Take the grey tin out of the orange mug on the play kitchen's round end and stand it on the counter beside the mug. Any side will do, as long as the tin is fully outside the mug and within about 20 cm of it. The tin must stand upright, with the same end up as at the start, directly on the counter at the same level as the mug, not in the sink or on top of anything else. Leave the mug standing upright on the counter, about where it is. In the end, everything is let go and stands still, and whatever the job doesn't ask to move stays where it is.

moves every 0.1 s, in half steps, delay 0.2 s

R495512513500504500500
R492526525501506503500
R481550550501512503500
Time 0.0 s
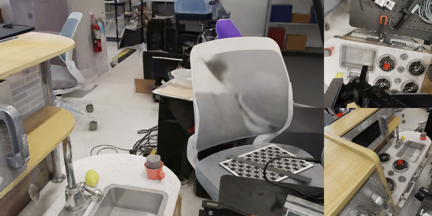C523 R524510347500600502496502400088e633432295

R473572573502518505500
R464596600504524506500
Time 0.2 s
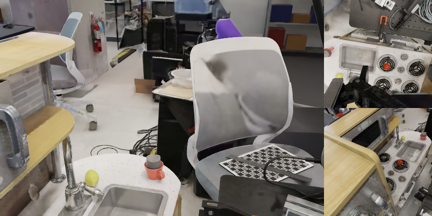C523 R523511348500600502496502400088e632432295

R459614617504528506500
R457624627504530506500
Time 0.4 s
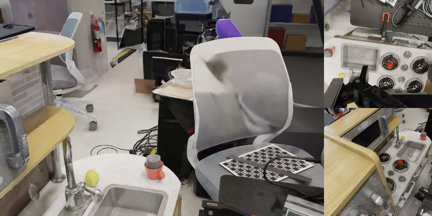C523 R521517354498600501490501400088e627430297

R455630631505532504500
R453630630505532504500
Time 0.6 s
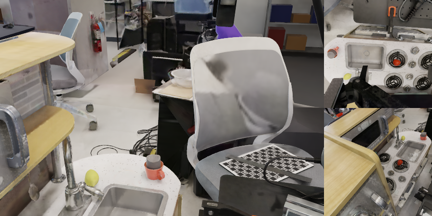C523 R518526362495600502483501401088e620427300

R450630629505532504500
R445626629504532506500
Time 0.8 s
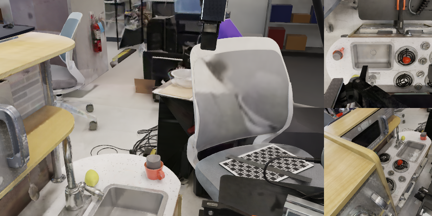C523 R516533369494600503478502402088e613426303

R444626633504532506500
R444628637504532506500
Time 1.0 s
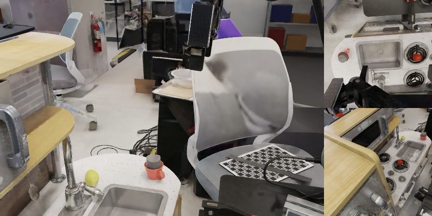C523 R513545378493600504469502405088e600425309

R446632638506530507500
R445634640507528505500
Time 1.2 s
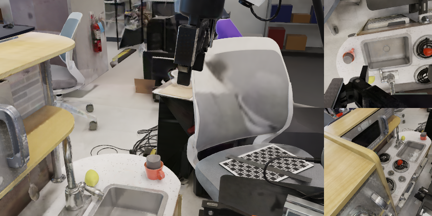C523 R510552384491600505462501407088e591426313

R448638639507528505500
R445640635507526505500
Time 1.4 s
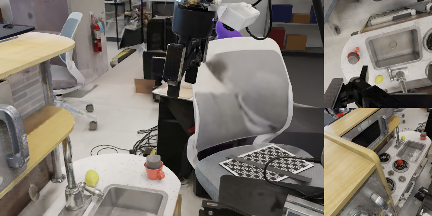C523 R507561392490599506454500411088e579429318

R444644633506526507500
R443646628506526507500
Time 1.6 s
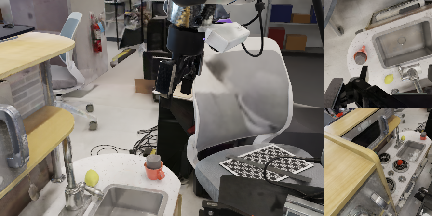C523 R505570401489599508448501415088e568434324

R442648625505528509500
R445640614505522509500
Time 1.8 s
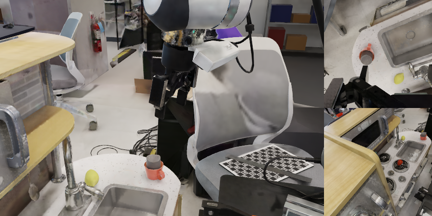C523 R502580409489599510442501419088e559441330

R447632604503518508500
R455612585503512508500
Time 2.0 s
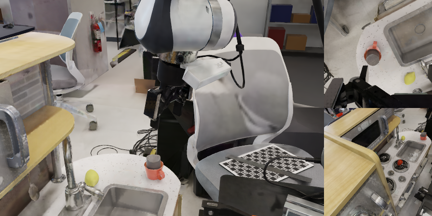C523 R499593418488599511435501424088e551452339

R459594572504506506500
R466570555504504506500
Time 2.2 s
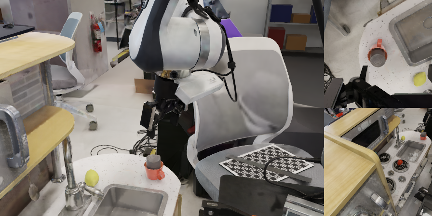C523 R497602424488599512433501426088e547460344

R469552543502502505500
R473532532502502505500
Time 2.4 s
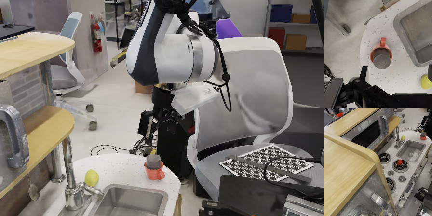C523 R496609427488599512432501427088e545466348

R478520527502502505500
R481510520502502505500
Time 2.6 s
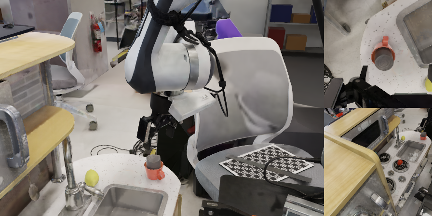C523 R495612429488599512432501427088e544469349

R485504515
R486500512
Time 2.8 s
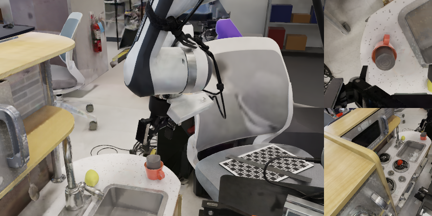C523 R494613430488599513432501427088e543471350

R489500511
R490500509
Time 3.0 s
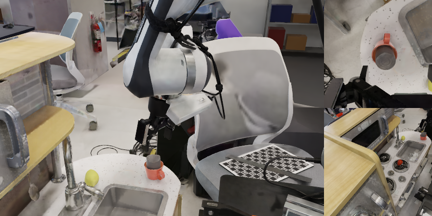C523 R494613431488598513432501427088e543471350

R490500509
R492500508
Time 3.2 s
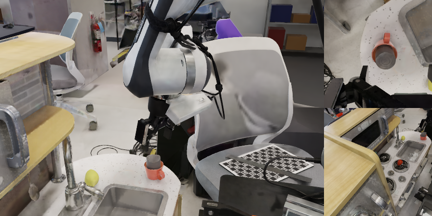C523 R493613431488598513432501427088e543472350

R495500507
R497502503
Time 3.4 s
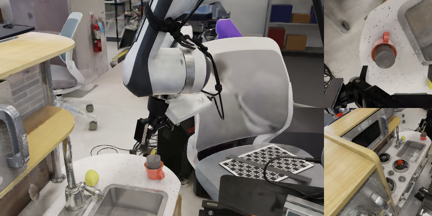C523 R493613431487598513431500427088e543472350

hold
hold
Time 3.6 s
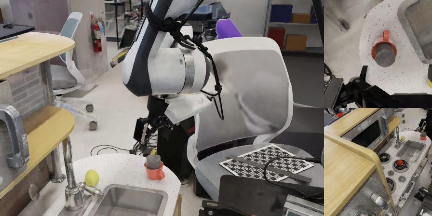C523 R492613432486598513431500428088e543472351

hold
hold
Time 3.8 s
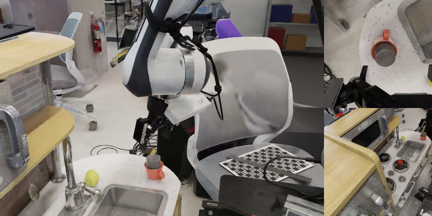C523 R492613432486598513431500428088e543472351

hold
R499512513500500500484
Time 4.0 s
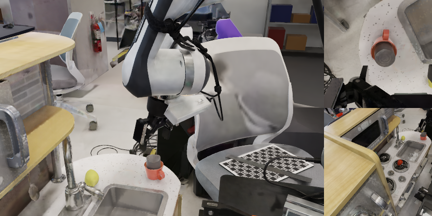C523 R492614432486598513431500428088e543472351

R495526522500500500484
R493550532500500500487
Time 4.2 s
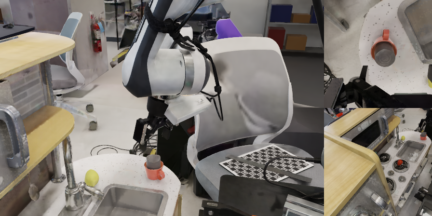C523 R492614432486598513431500427085e543473351

R493570536
R493578532
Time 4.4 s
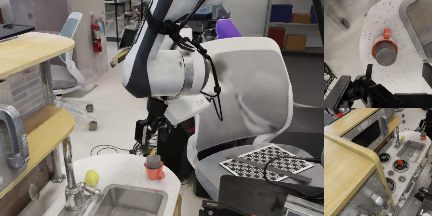C523 R492615434486598514431500428072e543475352

R492580525
R490566518
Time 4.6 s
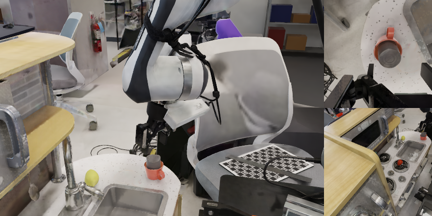C523 R492619435486598514431500428072e543478354

R490552513
R492534509
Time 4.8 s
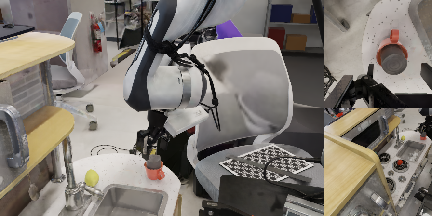C523 R492626437486598513431500428072e542484356

R492520508
R493508506
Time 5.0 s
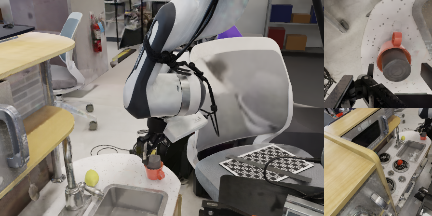C523 R492630437486598513431500428072e542487357

R496502505
R497500503
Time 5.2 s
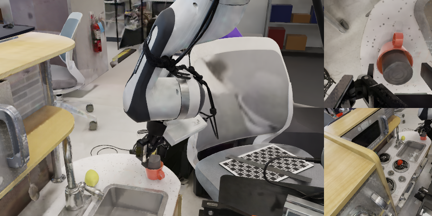C523 R491631437486598513431500428072e541489357

hold
hold
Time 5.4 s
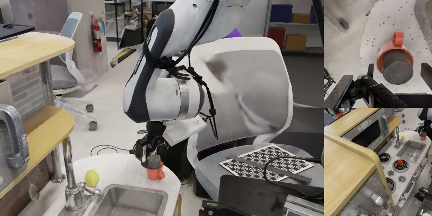C523 R491631438486598513431500428072e541489357

hold
R500500500500500500460
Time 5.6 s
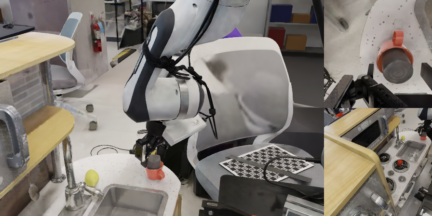C523 R491631438486598513431500428072e541489357

R500498500500498500460
R500498500500498500460
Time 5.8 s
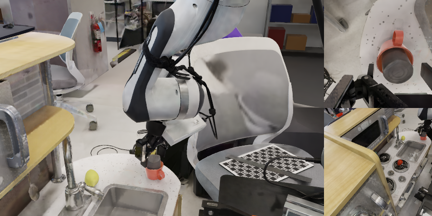C523 R491631438486598513431500428069e542489357

R500496500500498500460
R503494499501500498460
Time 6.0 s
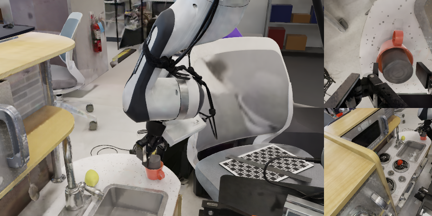C523 R491631438486598513431500428055e542489357

R503492497501500498460
R506486496501500498460
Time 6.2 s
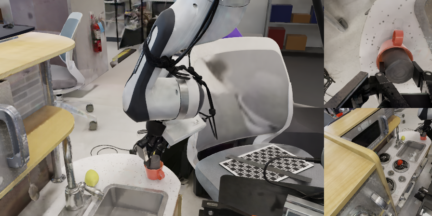C523 R491631438485598513431500427043e542489357

R508480492501500498460
R511468489
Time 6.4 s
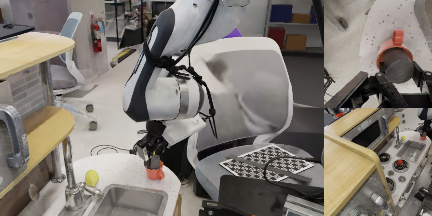C523 R491631438485598513431500427043e542489357

R515456485
R519442482
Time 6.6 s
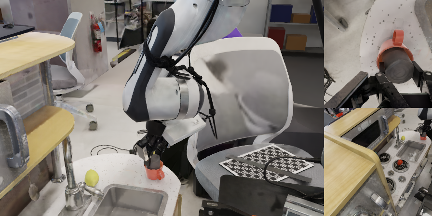C523 R490630438485598514431500427043e542489357

R520432478
R520426478
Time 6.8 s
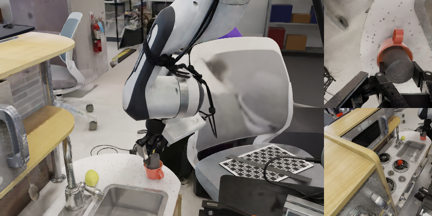C523 R490629438485598514431500428043e542488357

R520422478
R516434483
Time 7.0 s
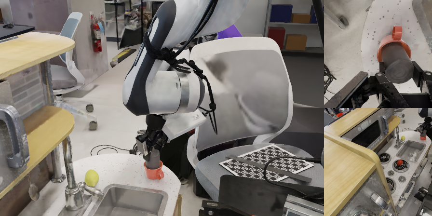C523 R490624439484598515431500428043e543484357

R511448485496498494490
R509474489494498493490
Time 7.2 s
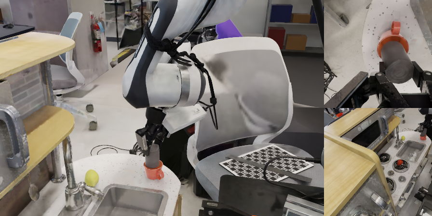C523 R490620439483597515431499428043e543481356

R508496491495498491490
R510502491497500492490
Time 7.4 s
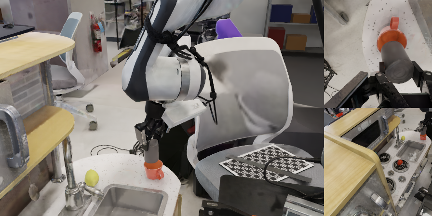C523 R489617439483597515431499428043e544480356

R509502493497500492490
R509500495499500493490
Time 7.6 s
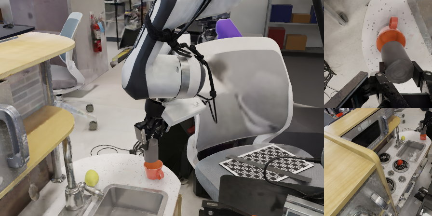C523 R489618439483598514431499427043e544479356

R507500494499500493490
R507498494499500493490
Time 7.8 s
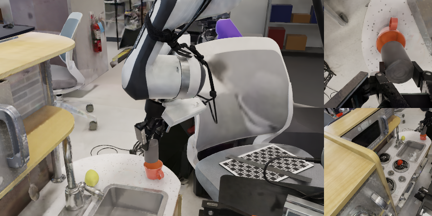C523 R489618439483598514431499427043e544479356

R507498494499500493490
R506498496498502495490
R503498497
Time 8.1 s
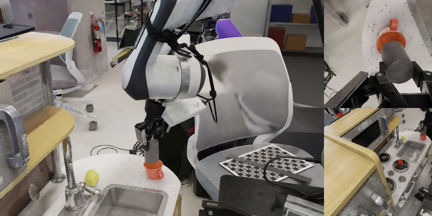C523 R490618439484598514432500427043e543479355

hold
hold
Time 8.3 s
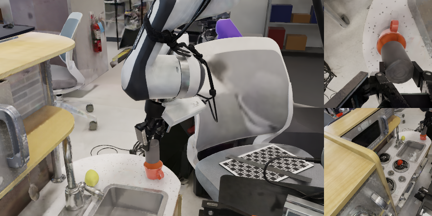C523 R490618438486598514432500427043e543479355

hold
hold
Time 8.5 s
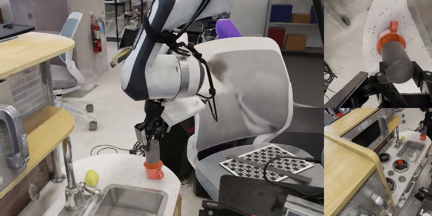C523 R490618438486598513431500427043e543479354

R484498506
R470496514
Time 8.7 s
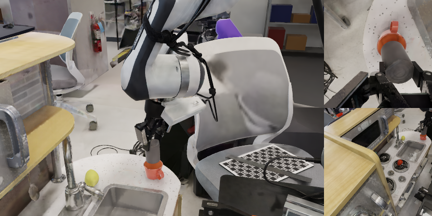C523 R490618438486598513431500428043e543479354

R445496527
R428500537
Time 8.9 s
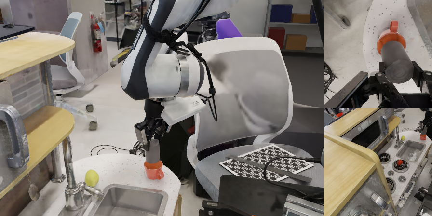C523 R489617439486598513431500428043e542480354

R417516543
R412534548
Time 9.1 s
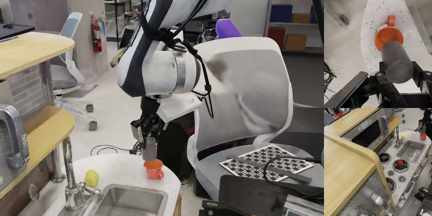C523 R486616440486598512431499428043e542481354

R430558542
R445574537
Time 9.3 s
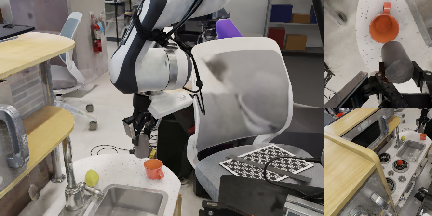C523 R479616443486598512431499428043e540486354

R465580531
R476574525
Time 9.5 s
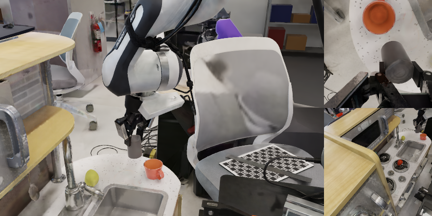C523 R475618444486598512431499428043e539490355

R485560520
R489544517
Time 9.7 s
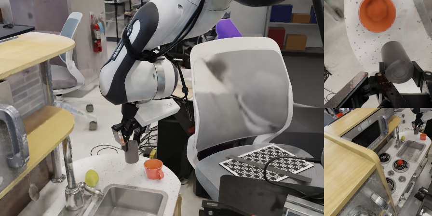C523 R473623445487598512431500428043e538497355

R493530517
R496520516
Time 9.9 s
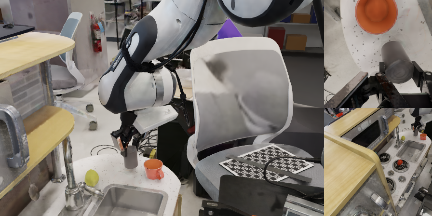C523 R472629446487598513431501427043e538503356

R498512514
R499508513
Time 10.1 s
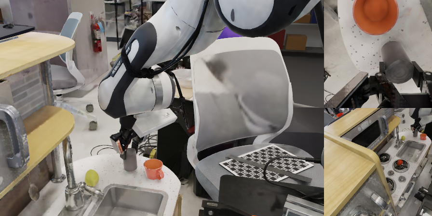C523 R472630446487598513431501427043e538505356

R500506511
R501506509
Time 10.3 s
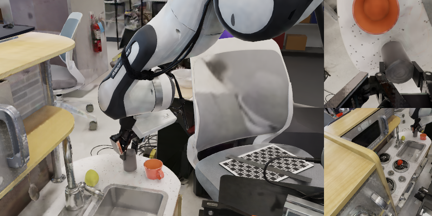C523 R472631446487598513431501427043e538505356

R501506507
R500506504
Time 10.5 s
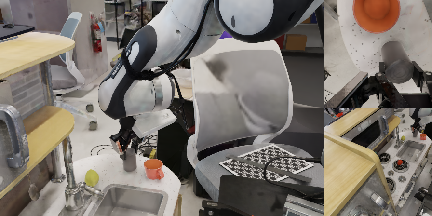C523 R472631447487598514431501427043e538506356

R497504501
R494502498
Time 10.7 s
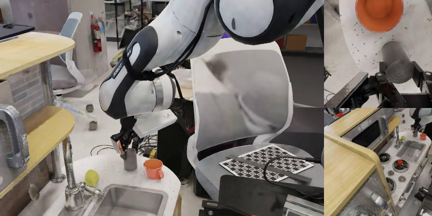C523 R472631448487598514431501428043e539507357

R495500496
R495498496
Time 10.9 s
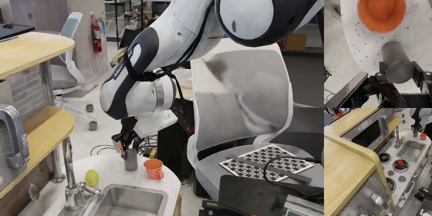C523 R472631448487598514431501428043e539507357

hold
hold
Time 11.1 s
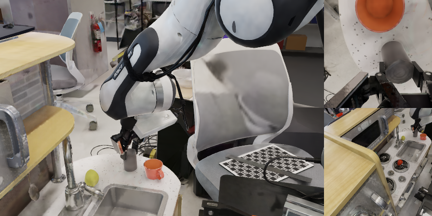C523 R472632448486598513431500428043e539507357

hold
hold
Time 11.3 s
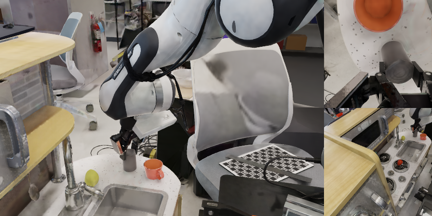C523 R472632448486598513431500428043e539507357

hold
R503498499500498500540
R501496498500498500540
R502492496500498500540
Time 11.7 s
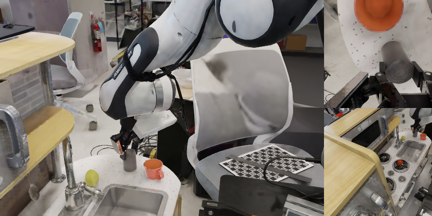C523 R472632448486598513431500428043e539507357

R503490497500500500538
R508472491500500500529
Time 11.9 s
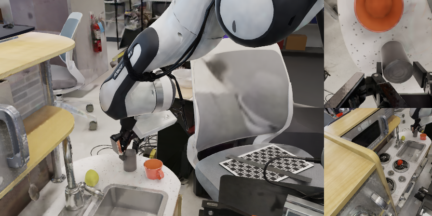C523 R472632448486598513431500428055e539507357

R513456484500500500520
R522430473500500500511
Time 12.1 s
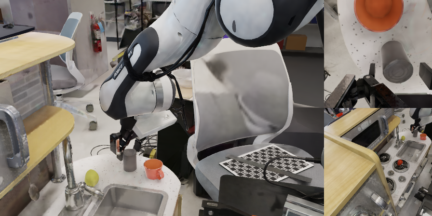C523 R471631448486598513431500428077e539507357

R531408463
R537396455
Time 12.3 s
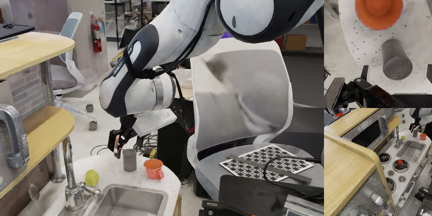C523 R472629448486598513431500428087e539505357

R539390449
R539406449
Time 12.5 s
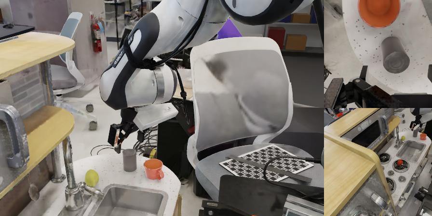C523 R473622447485598513431499428088e539497356

R537426453
R533454462
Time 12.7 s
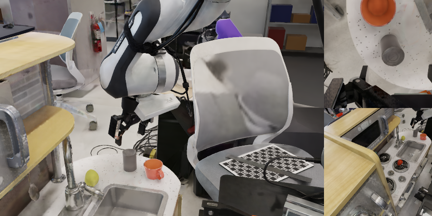C523 R474615445485598513431499428088e539489355

R530476471
R524490480
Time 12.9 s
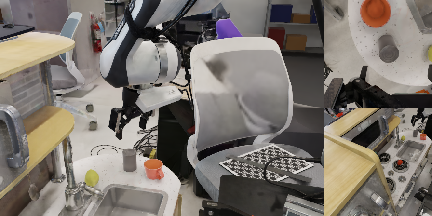C523 R475611443485598512431498428088e540485354

R519494486
R515494491
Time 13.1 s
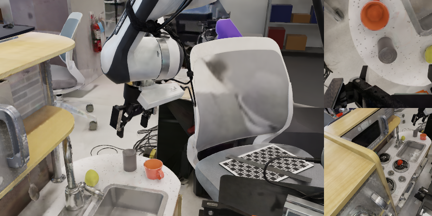C523 R476609442486598511431498428088e540482353

R512492492
R509492493
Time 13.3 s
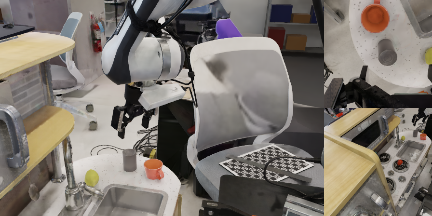C523 R477610441486598512431499428088e540481353

R509494493
R508496497
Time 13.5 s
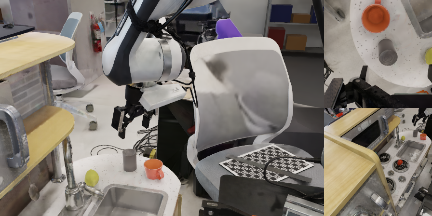C523 R477609441485598513431499427088e540480352

R506498501
R503500503
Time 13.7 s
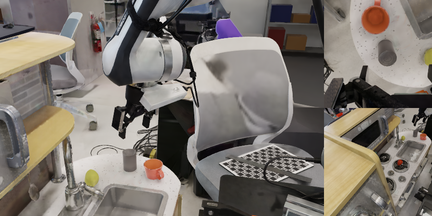C523 R478609440486598513431500427088e540479352

R498502504
R497504503
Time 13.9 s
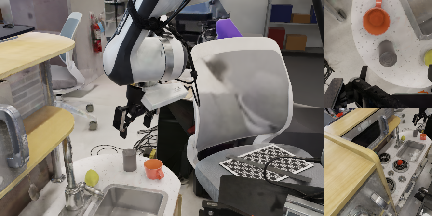C523 R478608440486598513431500427088e540479352

R495504502
R495504502
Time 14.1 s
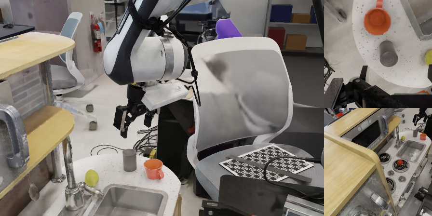C523 R478608440486598513431500428088e540478351

R497504503
R497504503
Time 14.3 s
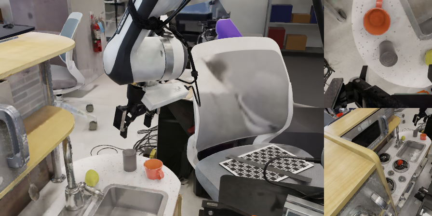C523 R478608440486598513431500428088e540479351

R498504504
R498504504
R498504504
R498504504
R497504503
R497504503
R496502505
R497502503
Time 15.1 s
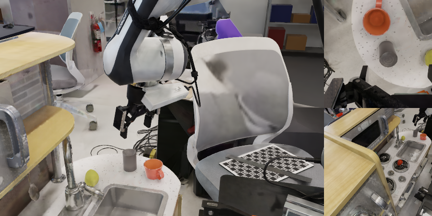C523 R478609440486598513431500428088e540479351

R497500503
hold
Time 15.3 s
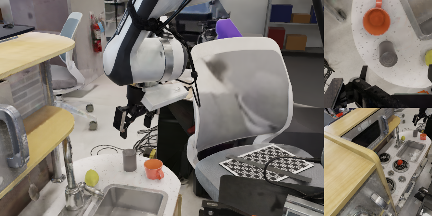C523 R478609440486598514431500428088e540479351

hold
hold
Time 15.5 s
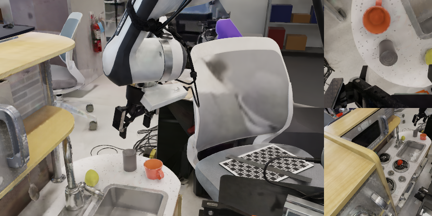C523 R478609440486598514431500427088e540479352

done
